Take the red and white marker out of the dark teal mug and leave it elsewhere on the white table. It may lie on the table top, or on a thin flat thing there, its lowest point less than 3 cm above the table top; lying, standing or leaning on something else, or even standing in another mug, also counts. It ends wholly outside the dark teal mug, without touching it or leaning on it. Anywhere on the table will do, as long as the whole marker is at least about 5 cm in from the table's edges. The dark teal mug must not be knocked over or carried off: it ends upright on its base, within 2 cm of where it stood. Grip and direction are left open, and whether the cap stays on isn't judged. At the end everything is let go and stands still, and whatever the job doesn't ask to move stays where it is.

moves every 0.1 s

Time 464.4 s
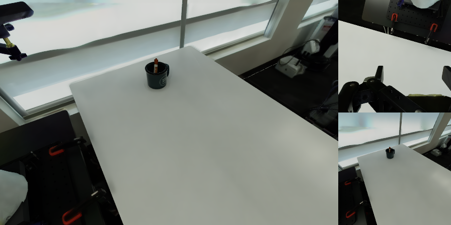C549 R452510315497597474426515565087e369452252

R504508512502498500495
R508516525503496500495
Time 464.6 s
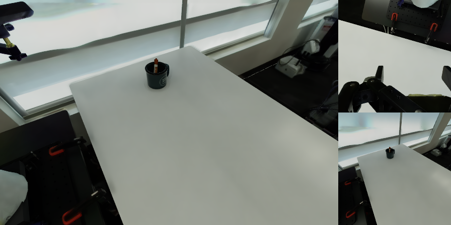C549 R453510316498597475425515565084e369452252

R511523536505494499500
R507522532504495500500
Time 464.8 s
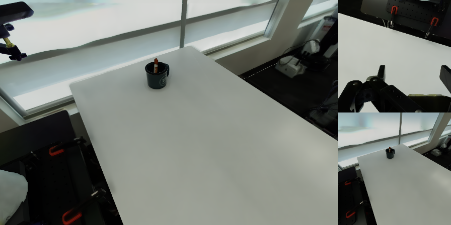C549 R455513320500597476424515563082e371451253

R506523534505495501500
R507524536506495501500
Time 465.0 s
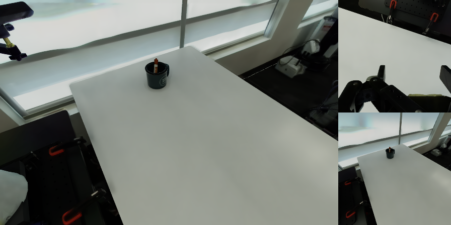C549 R457517325500598478422514561082e373450255

R508525540507494501500
R505520532505495501500
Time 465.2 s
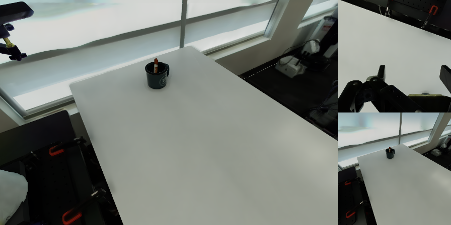C549 R459520330501598480421513560082e376449257

R505521533505495501492
R506522536506494501492
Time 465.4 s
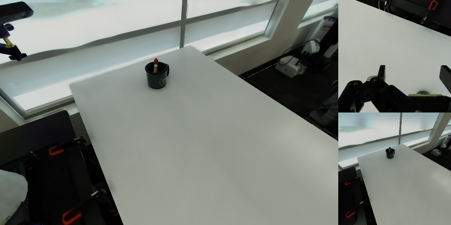C549 R460522333502598481420512559081e378448258

R508525541507493500492
R505520532506494501500
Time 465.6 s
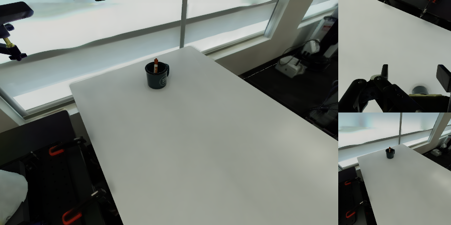C549 R462526340503599485418511556074e381447261

R505522533505494501495
R506522535506494501500
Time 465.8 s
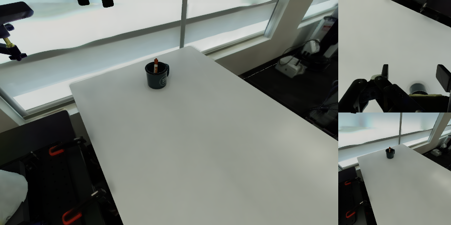C549 R463530344504599487417510554071e384446263

R507524540507493501500
R505519533506494501500
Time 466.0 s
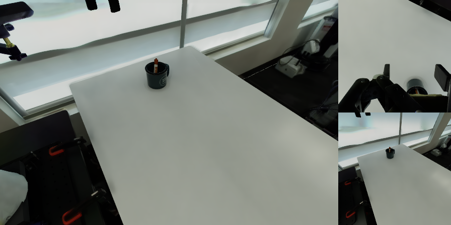C549 R465533349504599489415509552069e386446266

R505521534506494501500
R507521536506494501500
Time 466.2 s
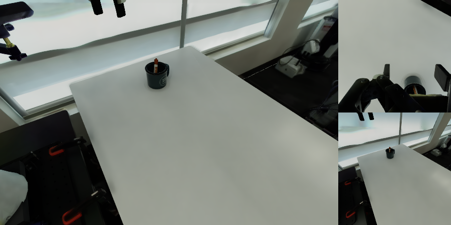C549 R466536352505599491414509551069e388445268

R508523541507494501500
R506518534505495501500
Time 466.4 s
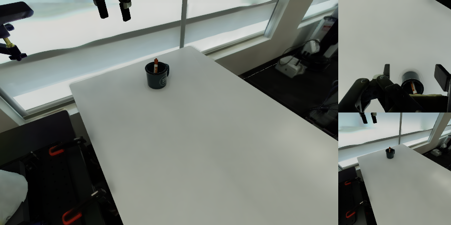C549 R467540358506600494413508548069e391445271

R507518535505494502491
R508518539506494502491
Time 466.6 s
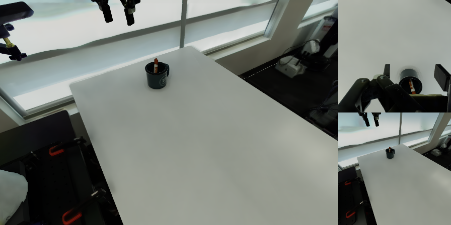C549 R469544362506600496411507546064e394445274

R510520544507493501492
R508516536506494501500
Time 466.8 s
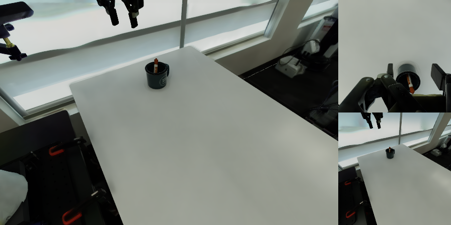C549 R470547368506600499410506544060e397445277

R508518537506494501496
R508519539506494501500
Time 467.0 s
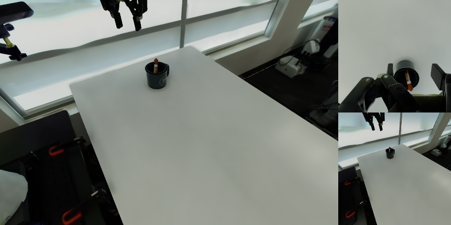C549 R472550372507600501409506541058e401445280

R510522543507493501500
R507517536505495502500
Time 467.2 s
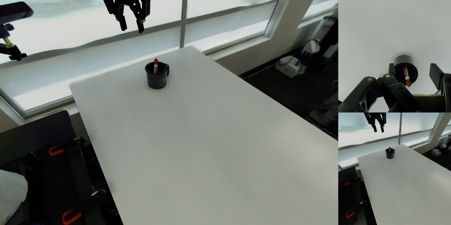C549 R473554377507600504408505539056e404446283

R508519537505495502495
R509520540506494501495
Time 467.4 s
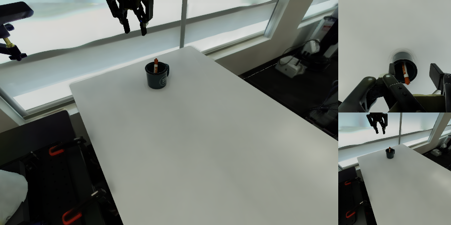C549 R474557381507600505407504537053e407447287

R510522544507493501495
R507518536506494501500
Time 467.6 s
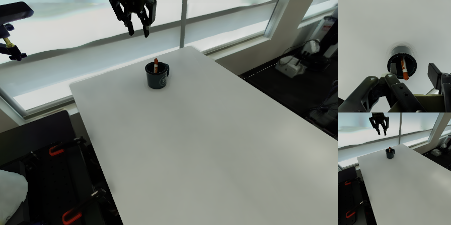C549 R476560385507599508406504535051e409448289

R508520537506495501495
R509521538506494501495
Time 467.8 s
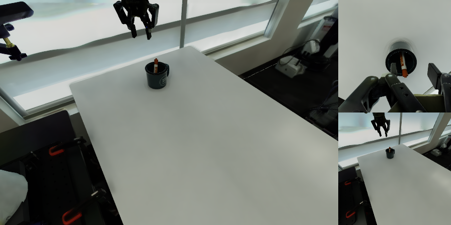C549 R477564390507599510405503532048e413449294

R510523542507493501500
R508518535506495501500
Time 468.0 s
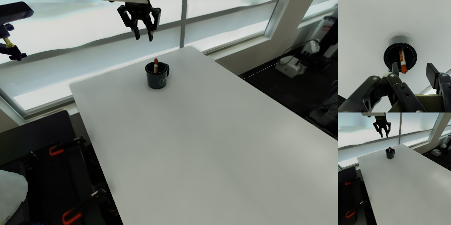C549 R478567394507599513405503530046e416451296

R509521536506495501500
R509522538506494501500
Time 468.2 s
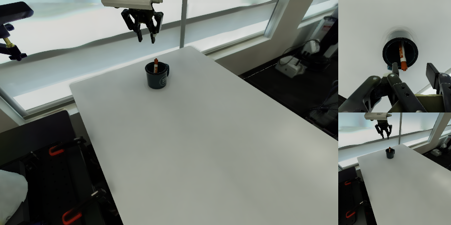C549 R480572399507599515404502527046e419453300

R509524540506494501500
R508520535505495501500
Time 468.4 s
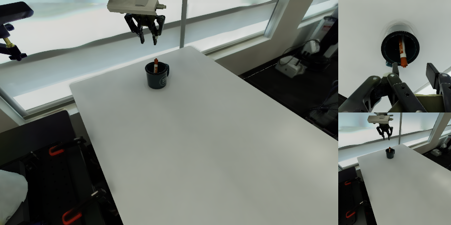C549 R481575404506598518403502524046e423456304

R507520531505495501492
R506518526505495501492
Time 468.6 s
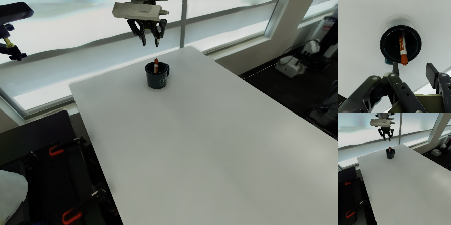C549 R482579407506598519403502522042e425458307

R505515523505496501492
R503513519505497501500
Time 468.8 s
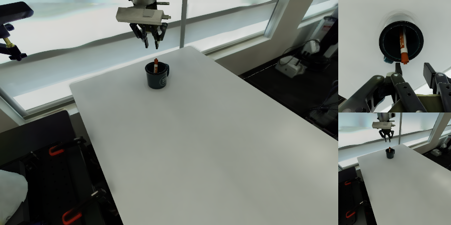C549 R483582410506598521402501521038e427460309

R503510517504497501500
R502507515504497501500
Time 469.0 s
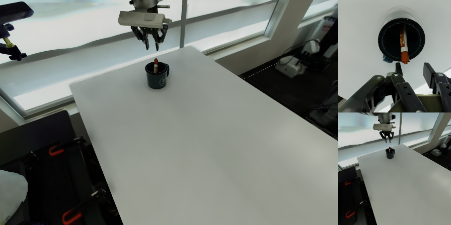C549 R483584411505597522402501520038e428461310

R502505514504498501500
R503504513504498501500
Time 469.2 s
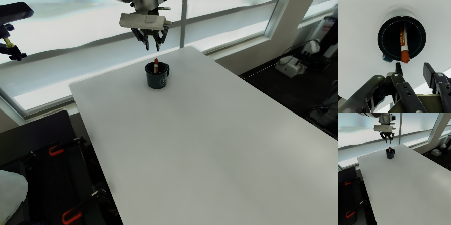C549 R484586412505597522402501519038e429462311

R503504512503498501500
R503504512503498501500
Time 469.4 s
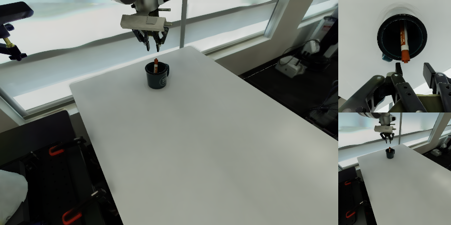C549 R484587413505597523402501518038e430463312

R502503510503498501500
R502501509503499501500
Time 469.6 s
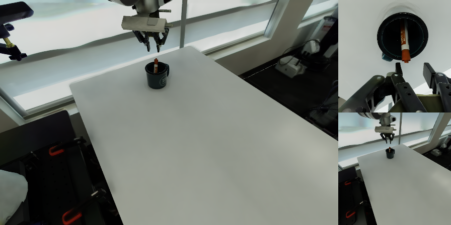C549 R484588414505597523402501518038e430464312

R501499507503499501500
R501497507
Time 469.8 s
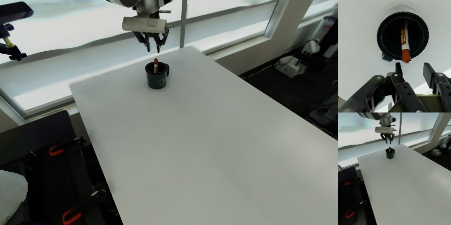C549 R484588414505597523402501517038e431464313

R501496506
R501496506
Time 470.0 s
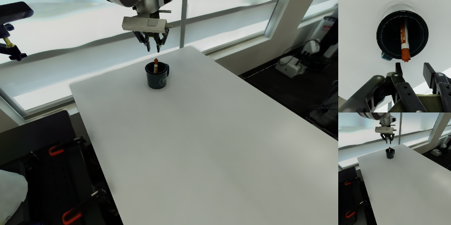C549 R484588415505597524401500517038e431464313

R501497504
R501498502
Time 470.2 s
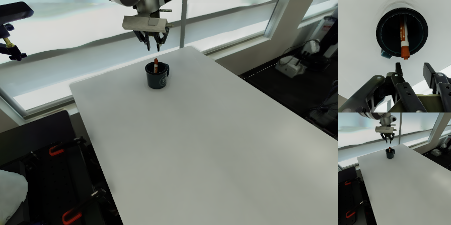C549 R484587415504597525401500517038e431464313

hold
hold
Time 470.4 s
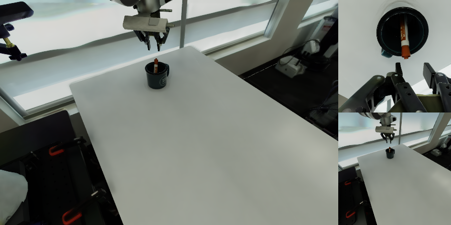C549 R484587415504597526401500517038e431464312

hold
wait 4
R502513503500498500500
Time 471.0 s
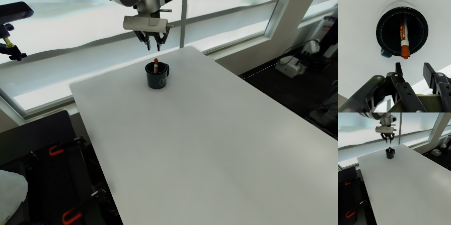C549 R484587415504597526401500516038e431464313

R503523505500497500500
R503531507500497500500
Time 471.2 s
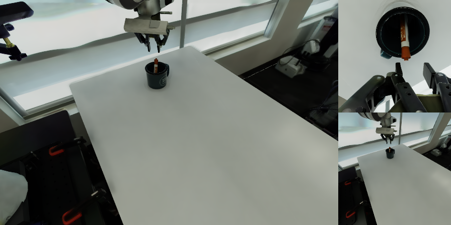C549 R484590416503597526401499515038e432466314

R503526506
R503523506500498499500
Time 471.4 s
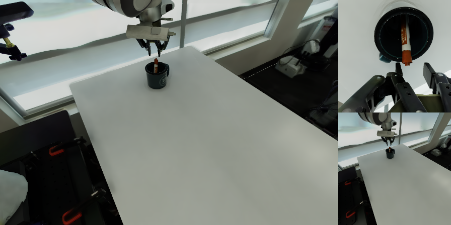C549 R484595417503596526401499514038e434468315

R503517505499497499500
R503514504499497499500
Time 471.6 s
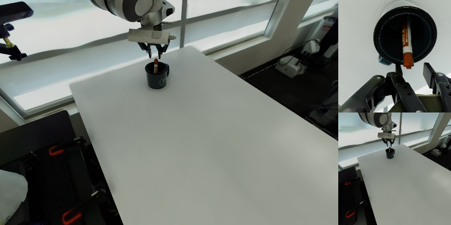C549 R485598417502596526401499513038e436470317

R503512504499497499500
R502510503
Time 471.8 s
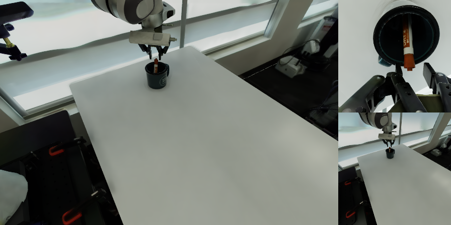C549 R485599418502596526401498512038e436471318

R502509503
R502509503
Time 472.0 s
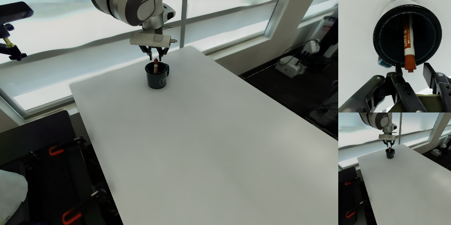C549 R485601418502596526401498512038e437472318

R501508502
R501507502
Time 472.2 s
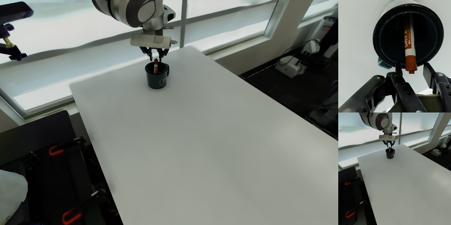C549 R485602419501596526401498512038e438473319

R501506502
R501504501
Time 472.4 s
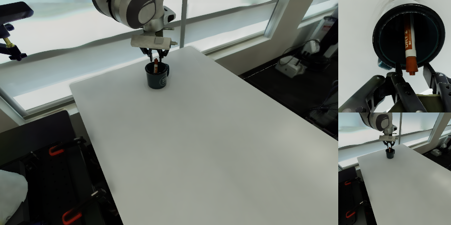C549 R485603419501596526401498512038e438474319

R500503501
hold
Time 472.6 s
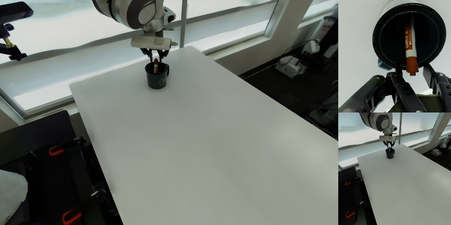C549 R486603419501596527401498512038e438474319

hold
hold
hold
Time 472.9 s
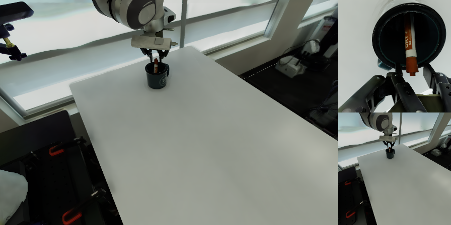C549 R485603419501596526401498512038e438474319

R500501500499499498462
R500501500499499498462
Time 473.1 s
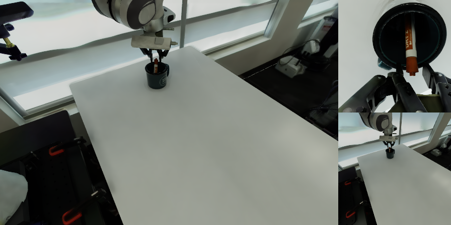C549 R485603419502596526401499511027e438474319

R500501500499500499465
R501500499499501499481
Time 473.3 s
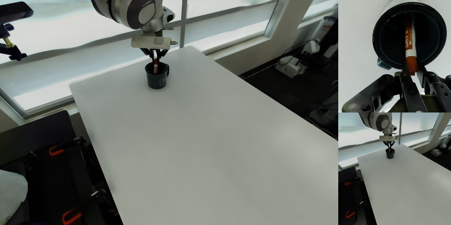C549 R485603419502597526400500510018e438474319

R501500499500502500482
R501500499500502500482
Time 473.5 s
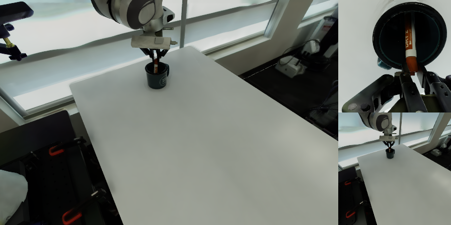C549 R485603419502597526400500510018e438474320

hold
hold
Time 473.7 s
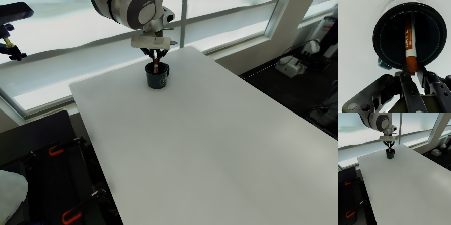C549 R485603419502597526401500511018e438474320

hold
hold
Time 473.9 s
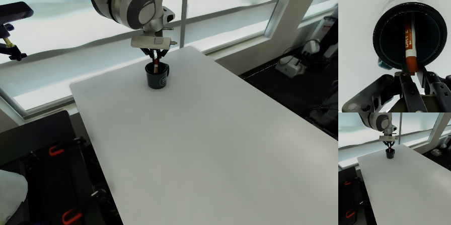C549 R486603419503597526401500511018e438474320

R501480509
R502460519
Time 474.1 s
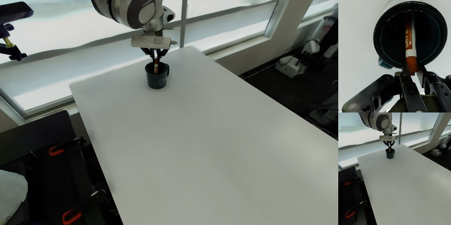C549 R486603419503596526401500511018e438474320

R502439522497500500490
R501425520493499501490
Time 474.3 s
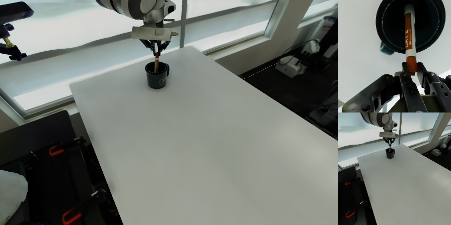C549 R487595425503597526401500512018e436473320

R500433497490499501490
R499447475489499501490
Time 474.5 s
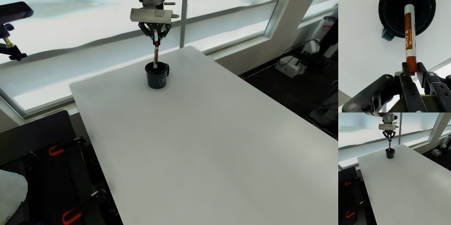C549 R487584426503598522401500511014e434470318

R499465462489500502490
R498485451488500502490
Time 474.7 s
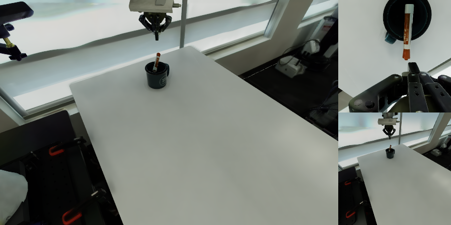C549 R487579423503598518401501511000e432468317

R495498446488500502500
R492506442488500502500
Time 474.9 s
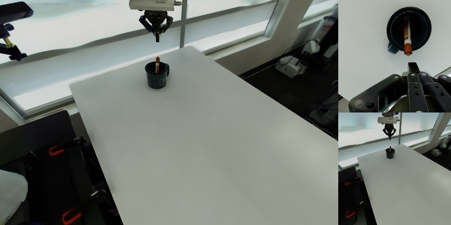C549 R488579417502599512401501512000e431466315

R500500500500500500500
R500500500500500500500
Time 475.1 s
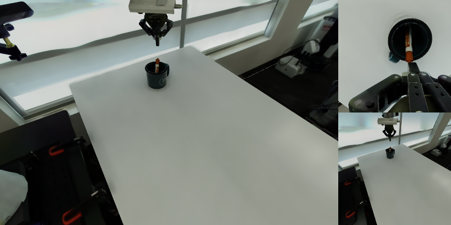C549 R489580412502600509401501512000e431465314

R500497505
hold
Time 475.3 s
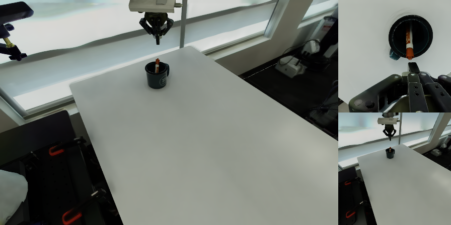C549 R489580414503599510401502512000e431465315

hold
hold
R496515503503499501538
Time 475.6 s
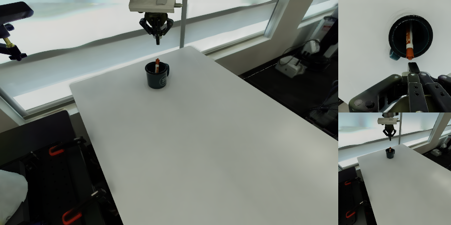C549 R489580414503599510401502512000e431465315

R494529506506500501538
R494532506507500501536
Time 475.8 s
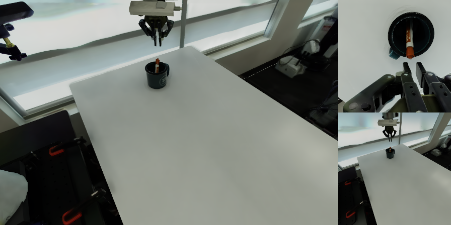C549 R489583415503599512401502512022e432467316

R493538505509500501522
R494536505509500502509
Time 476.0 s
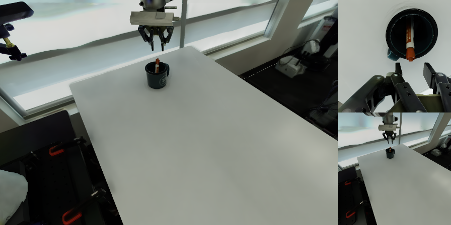C549 R488590417504599516401502512038e433469317

R494532504509500502500
R494521502508500502500
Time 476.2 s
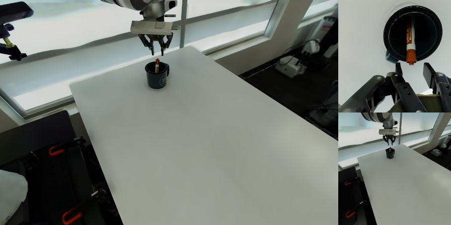C549 R488595418504598519401502513038e435471318

R495517501506500502500
R495513501505499502500
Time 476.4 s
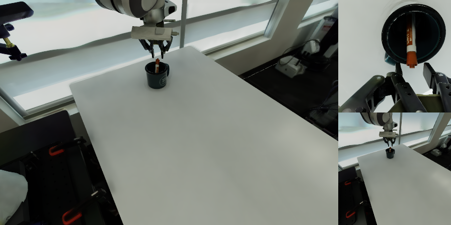C549 R488598418505598521401502513038e436472319

R496511501505499502500
R496510501505499503500
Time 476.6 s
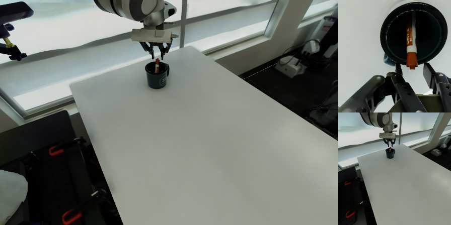C549 R488599419505598522401502513038e436473319

R496510500504499503500
R497509499503499502500
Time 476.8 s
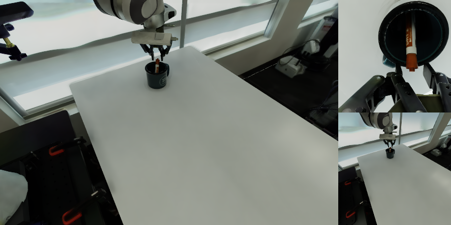C549 R487602419504597523401501514038e437474320

R497508499503498502500
R497506500503498502500
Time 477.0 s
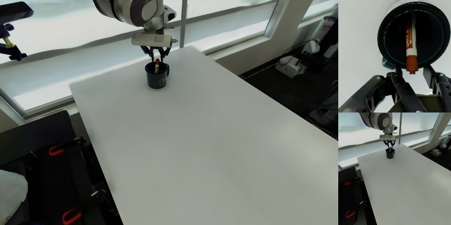C549 R487603419504597523401501514038e438474320

R498505500503498502500
R498503500503498502500
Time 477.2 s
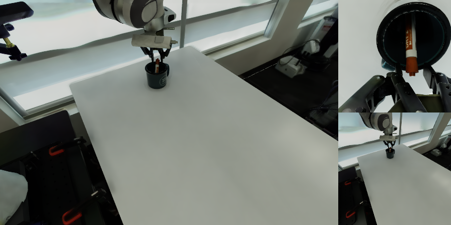C549 R487604419504597523401501514038e438475321

R499502500503498502500
R499501500502498502500
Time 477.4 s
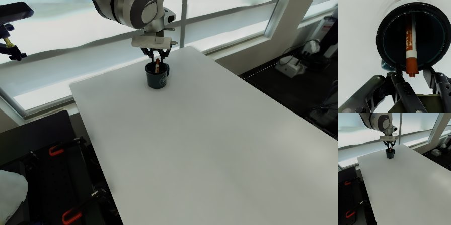C549 R487604420504597523401501514038e438475321

R499500500502499502500
R499499500502499501500
R499499500502499501500
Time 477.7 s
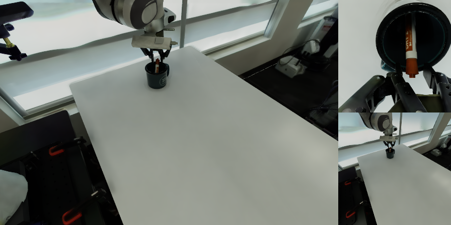C549 R487605419504597523401501514038e438475321

R499499500502499501500
R499499500502498501500
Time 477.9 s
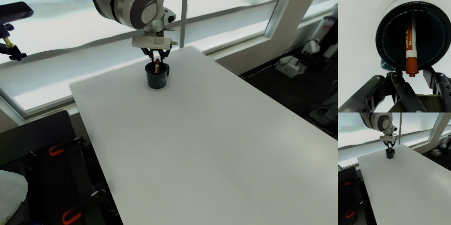C549 R487604420503597524401500514038e438475321

hold
hold
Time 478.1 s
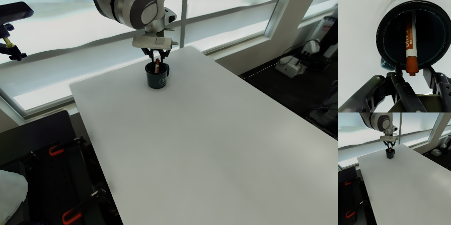C549 R487604420503597525401500513038e438475321

R499500498
R498501498
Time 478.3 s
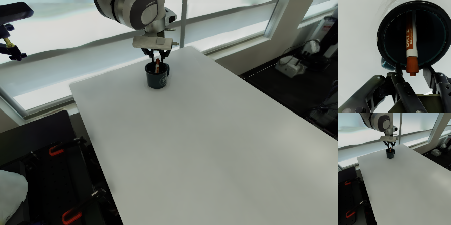C549 R487604420503597525401499512038e439475321

R498501498
R499500499
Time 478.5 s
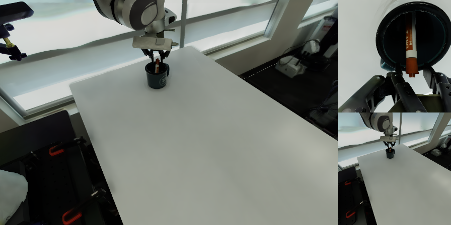C549 R487605420503597525401499512038e439475320

hold
hold
hold
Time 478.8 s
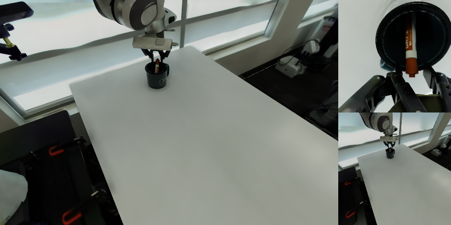C549 R487605420503597525401499512038e439475320

R500499499500500500462
R500499499500500500462
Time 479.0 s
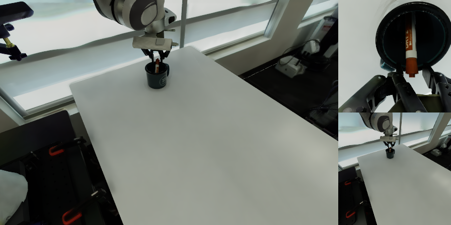C549 R487605420502597525401499512027e439475320

R500499499500500500465
R499499499500500500481
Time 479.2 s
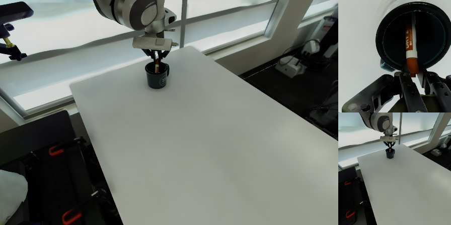C549 R487605420502597525401499512018e439475320

R499499499500500500481
R499499499500500500482
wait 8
R501494502
R501488505
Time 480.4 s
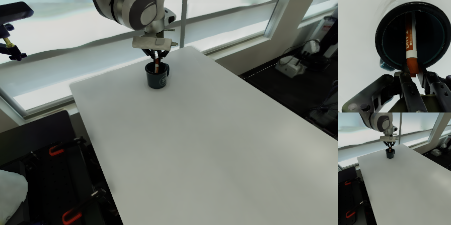C549 R487604420503597526401499512018e439475320

R502476510
R502467515
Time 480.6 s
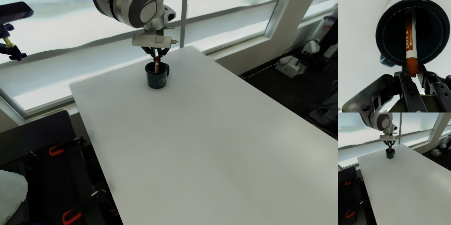C549 R487602420503596526401500512019e438474320

R504450519497501501490
R505438523494501502490
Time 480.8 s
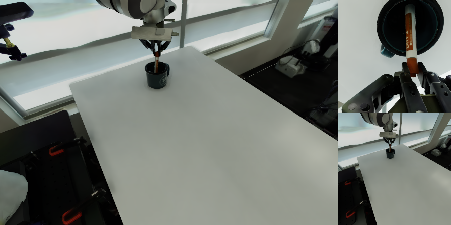C549 R487594422502597525401499511019e436472318

R505438503490502502490
R503445482487502502490
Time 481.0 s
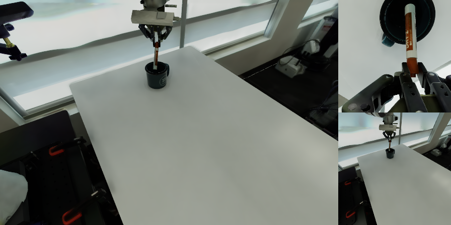C549 R487584423500598521400498510019e434469317

R502469465486503501490
R503490456486503500490
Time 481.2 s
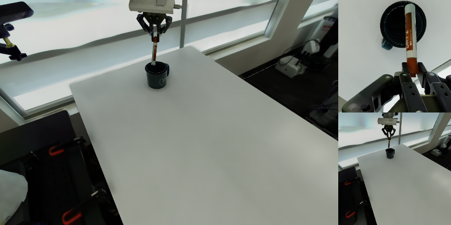C549 R486578418498599515401497510019e432466314

R504505452486503499490
R504510464489503498490
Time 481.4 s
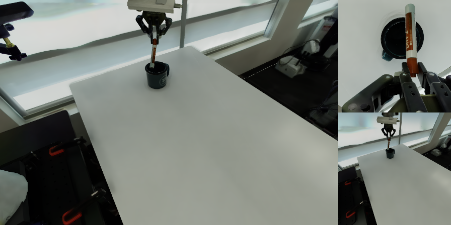C549 R486579413497599511401496510019e431464313

R504513463490503498490
R504514461489502497490
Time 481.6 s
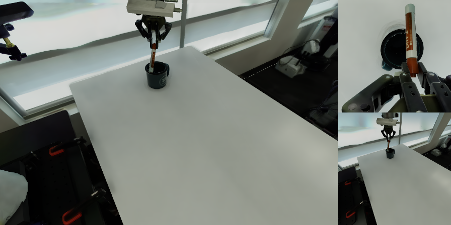C549 R485582407496600506401495511019e431464312

R504515455487502497490
R506510465490502497490
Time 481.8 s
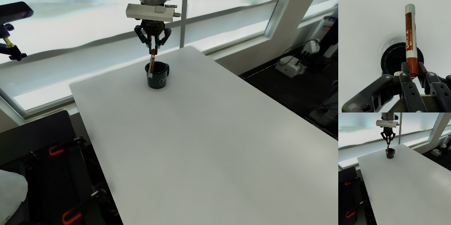C549 R484585401495600501401495510019e431463311

R506511465490502497490
R506514462489502497490
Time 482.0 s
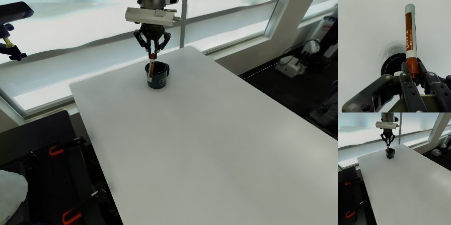C549 R484587396495600498401495510019e430463311

R506518457487502497490
R507513467490503497490
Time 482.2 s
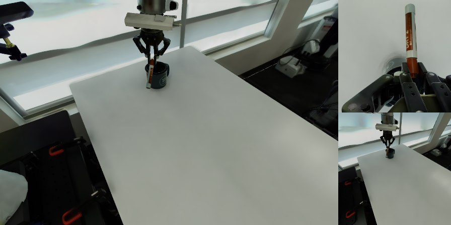C549 R484589392494600494401495510019e430463310

R507515467489503497490
R507517466489502497490
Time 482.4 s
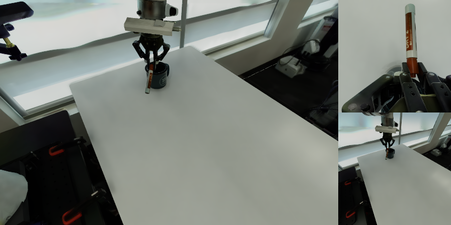C549 R483593386493599489401494511019e431463310

R507522462487502497490
R508517471490502496490
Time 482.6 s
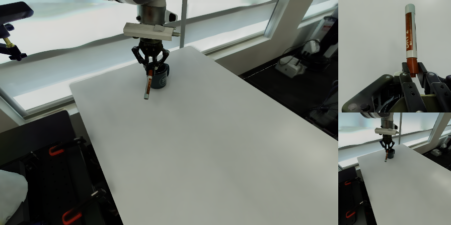C549 R482596380493598484401494511019e431463310

R509522472489502496490
R510526472489502496490
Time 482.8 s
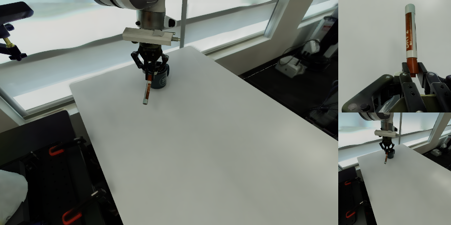C549 R482598376492598480401494511019e431463310

R510532469487502496490
R511527478489502496490
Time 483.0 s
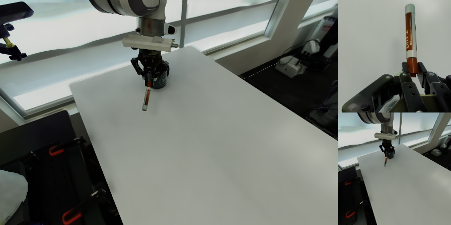C549 R481602371492597476401494511019e432464311

R511530479489502496490
R511533480488502496490
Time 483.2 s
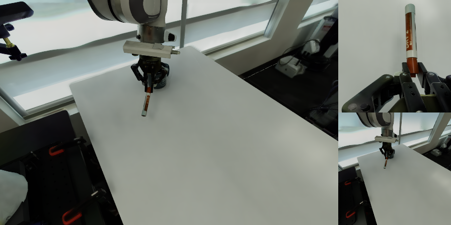C549 R481606368491596473401494511019e433465312

R511536478487501496490
R511531483489501496490
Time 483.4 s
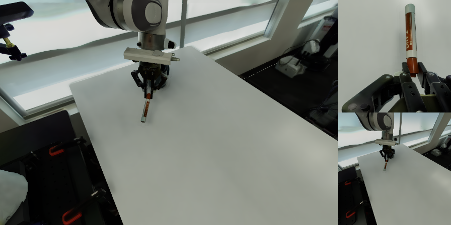C549 R480611363490594468401493512019e435468314

R513529490491501495490
R514526495493501494490
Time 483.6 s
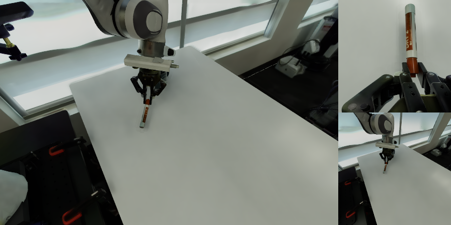C549 R479615360489593465401493512019e437470315

R516524499494501494490
R517522502495500494490
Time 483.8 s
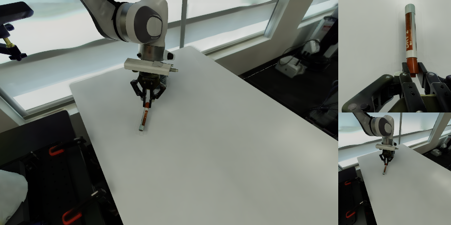C549 R479618359488592464401492513019e438471316

R519520504496500493490
R519518505496500493490
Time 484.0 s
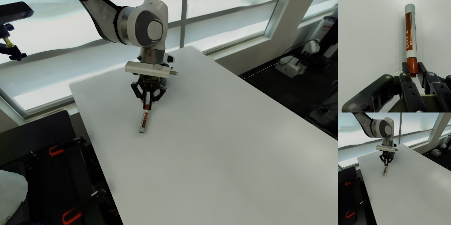C549 R479620359488592463401492513019e438472317

R519517505496500493490
R518516505496500493490
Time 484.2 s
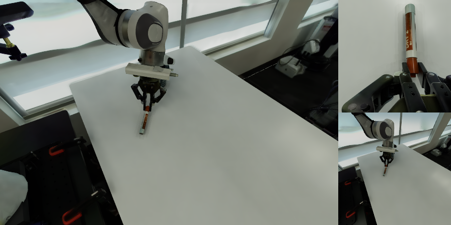C549 R479622358488592463401492513019e439473318

R518516505496500493490
R518516504496500493490
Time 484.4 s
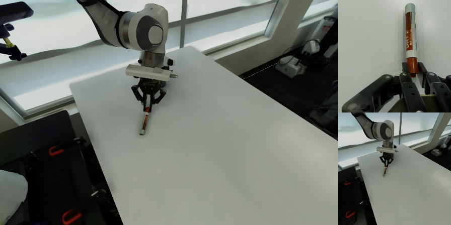C549 R479623358488592462401492513019e439474318

R519513505497500493490
R519512505497500493490
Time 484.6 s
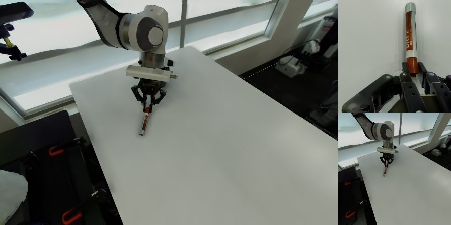C549 R479624358488592462401492513019e440475319

R518511505497500493490
R518510505497500493490
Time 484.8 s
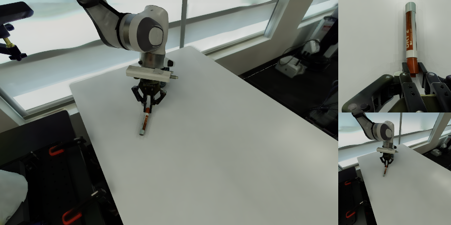C549 R479624358488592462401492513019e440475319

R518510505497500493490
R518510506497500493490
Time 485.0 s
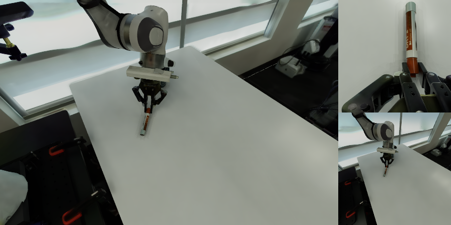C549 R480624358489592461401494513019e440475319

R515509506498501494490
R510507506499501496490
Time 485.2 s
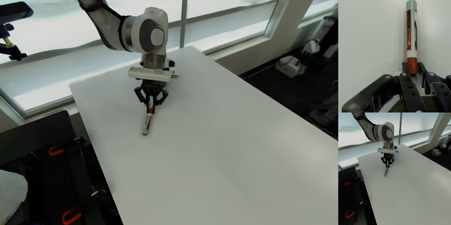C549 R482626359492591460401498513019e440477321

R506503504
R503500501
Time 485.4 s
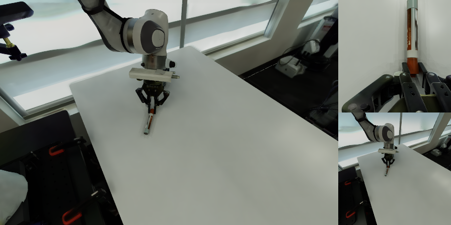C549 R483627360494591460401499513019e440478322

R501497500
R500497499
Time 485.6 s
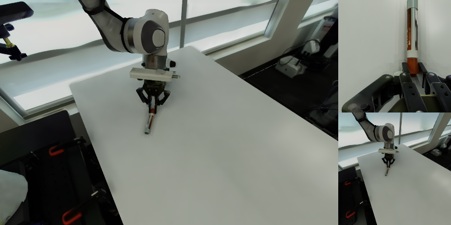C549 R484627360494591460401499513019e440478322

R499497498
R498497498
R498497498
R498497498
R498497498
R498497498
R498497498
R498497498
R498497498
R498498498
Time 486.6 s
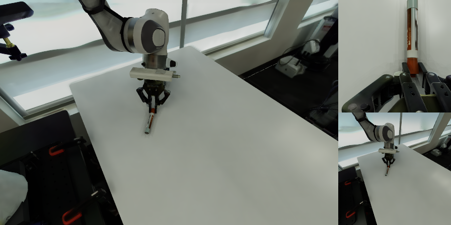C549 R484627360494591460401499513019e440478322

R498498497
R498499498
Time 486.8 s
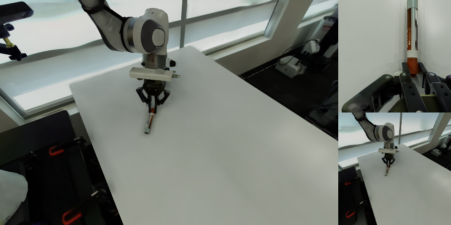C549 R484626360494591460401499513019e440478322

R499499498
R499500499
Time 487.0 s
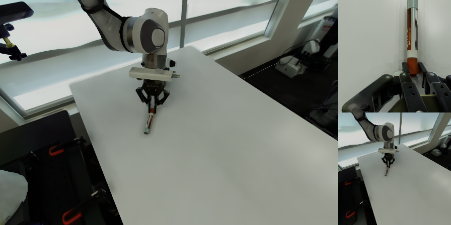C549 R484626359494591460401499513019e440478321

hold
hold
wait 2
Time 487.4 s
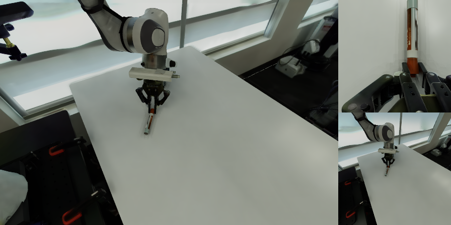C549 R484626359494591460401499514019e440477321

R500501502500499500529
R500501502500499500529
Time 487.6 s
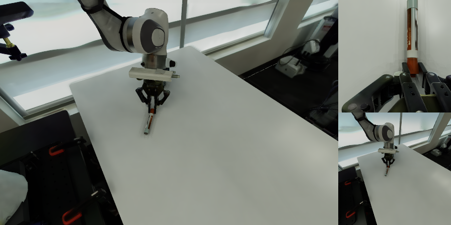C549 R483626359494591460401499513024e440477321

R500501501500500500529
R501501501500500500519
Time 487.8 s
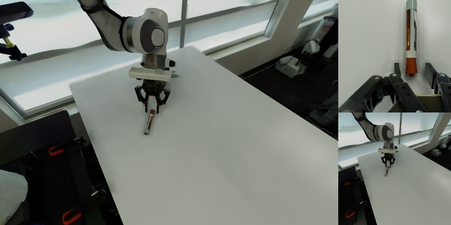C549 R483626359494591460401499513042e440477321

R501501500500500500506
hold
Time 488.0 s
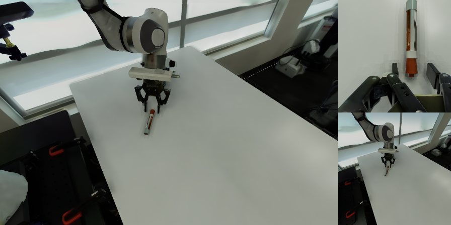C549 R483626359494591460401499513048e440477321

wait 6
R497480503
R494460506
R481445503
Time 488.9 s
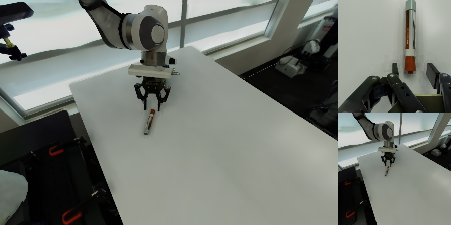C549 R483622361494591460401499513048e439475320

R469436498
R458445490
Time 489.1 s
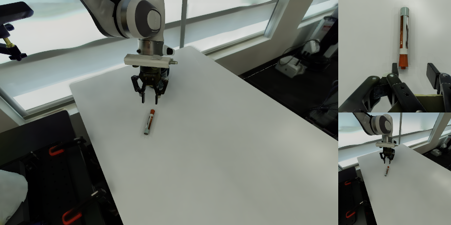C549 R480614362495591460401500512048e435470317

R451457484
R451470482
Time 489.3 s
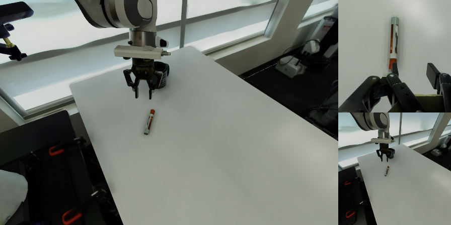C549 R475607360496591460401500511048e431465313

R461481485
R466487488500503502500
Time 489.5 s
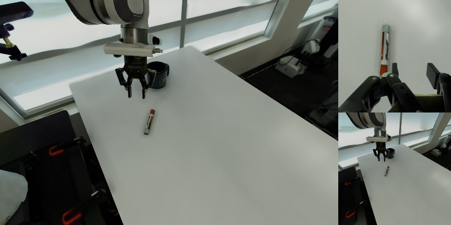C549 R471605358496591459401500511048e429462311

R470491491500503502500
R472492493501503502500
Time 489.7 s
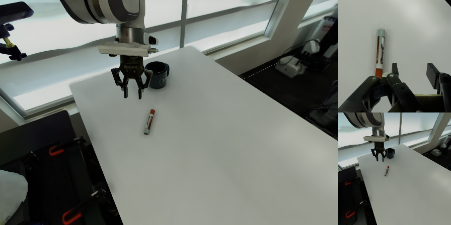C549 R468604356496591459401500511048e427460310

R474493495501503502500
R476493496501502501500
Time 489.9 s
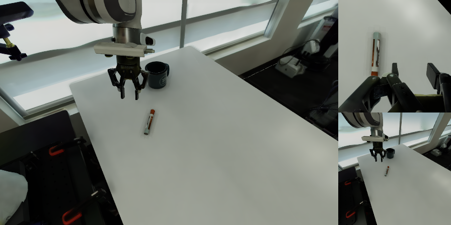C549 R464604355495591458401500511048e426459309

R479493498502502501500
R480493499502503501500
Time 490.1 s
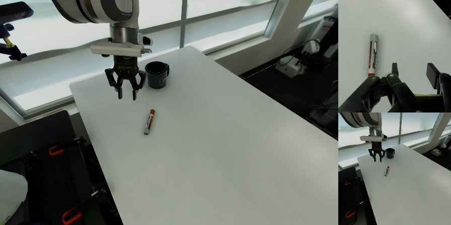C549 R463603354495591458401500511048e425459308

R481493499502503501500
R481493499502503501500
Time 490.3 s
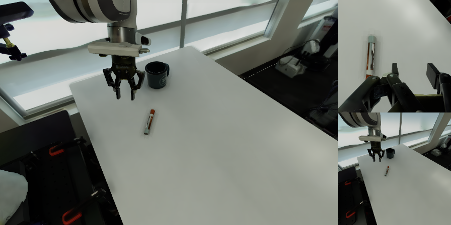C549 R461603354495591458401500511048e424458307

R482494500502503501500
R485495501502503501500
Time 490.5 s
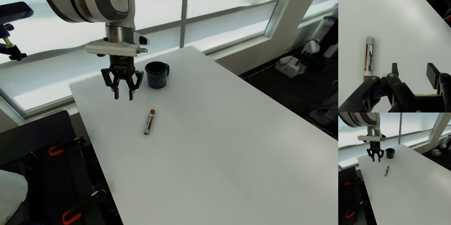C549 R460602353495591458401500511048e423457307

R488495502502503501500
R489496503502503501500
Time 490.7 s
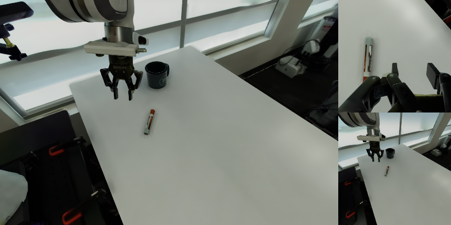C549 R460602353495591458401500511048e423457307

R490496504502503501500
R492497503
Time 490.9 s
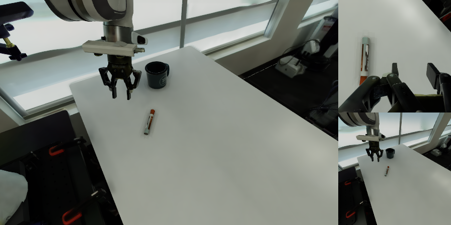C549 R458602354494591459401499513048e422457306

R496497501
hold
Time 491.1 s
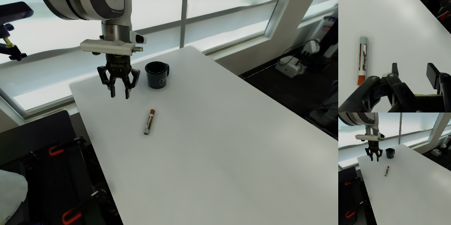C549 R457601354493591460401499513048e421456306

hold
hold
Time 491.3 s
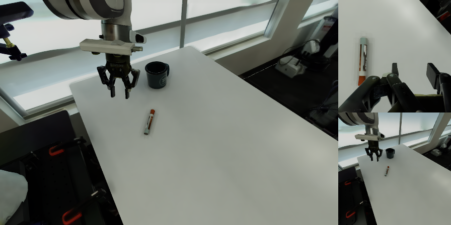C549 R457601354493591460401499514048e421456306

hold
hold
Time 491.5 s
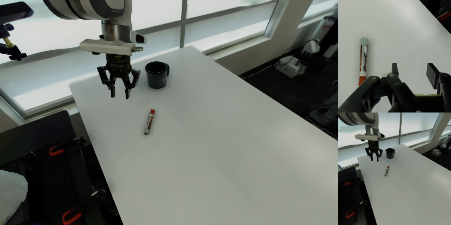C549 R457601354493591460401499514048e421456306

hold
hold
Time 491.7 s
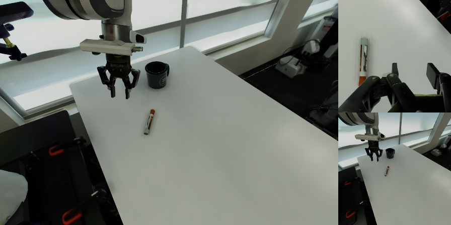C549 R457601354493591460401499514048e421456306

hold
hold
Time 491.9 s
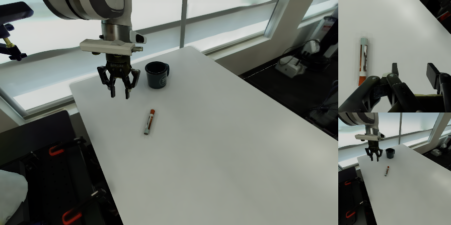C549 R457601354493591460401499514048e421456306

hold
hold
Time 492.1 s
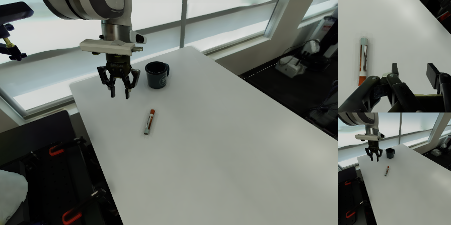C549 R457601354493591460401499514048e421456306

hold
hold
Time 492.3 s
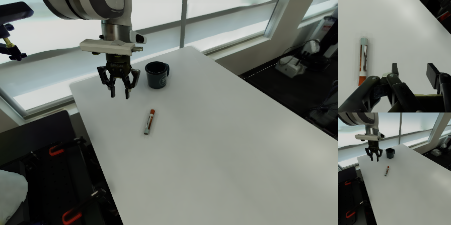C549 R457601354493591460401499514048e421456306

hold
hold
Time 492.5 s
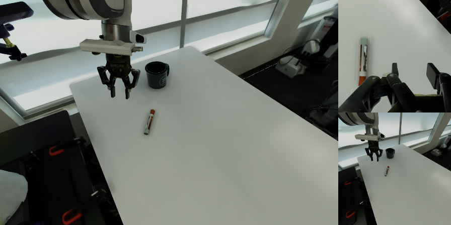C549 R457601354493591460401499514048e421456306

done
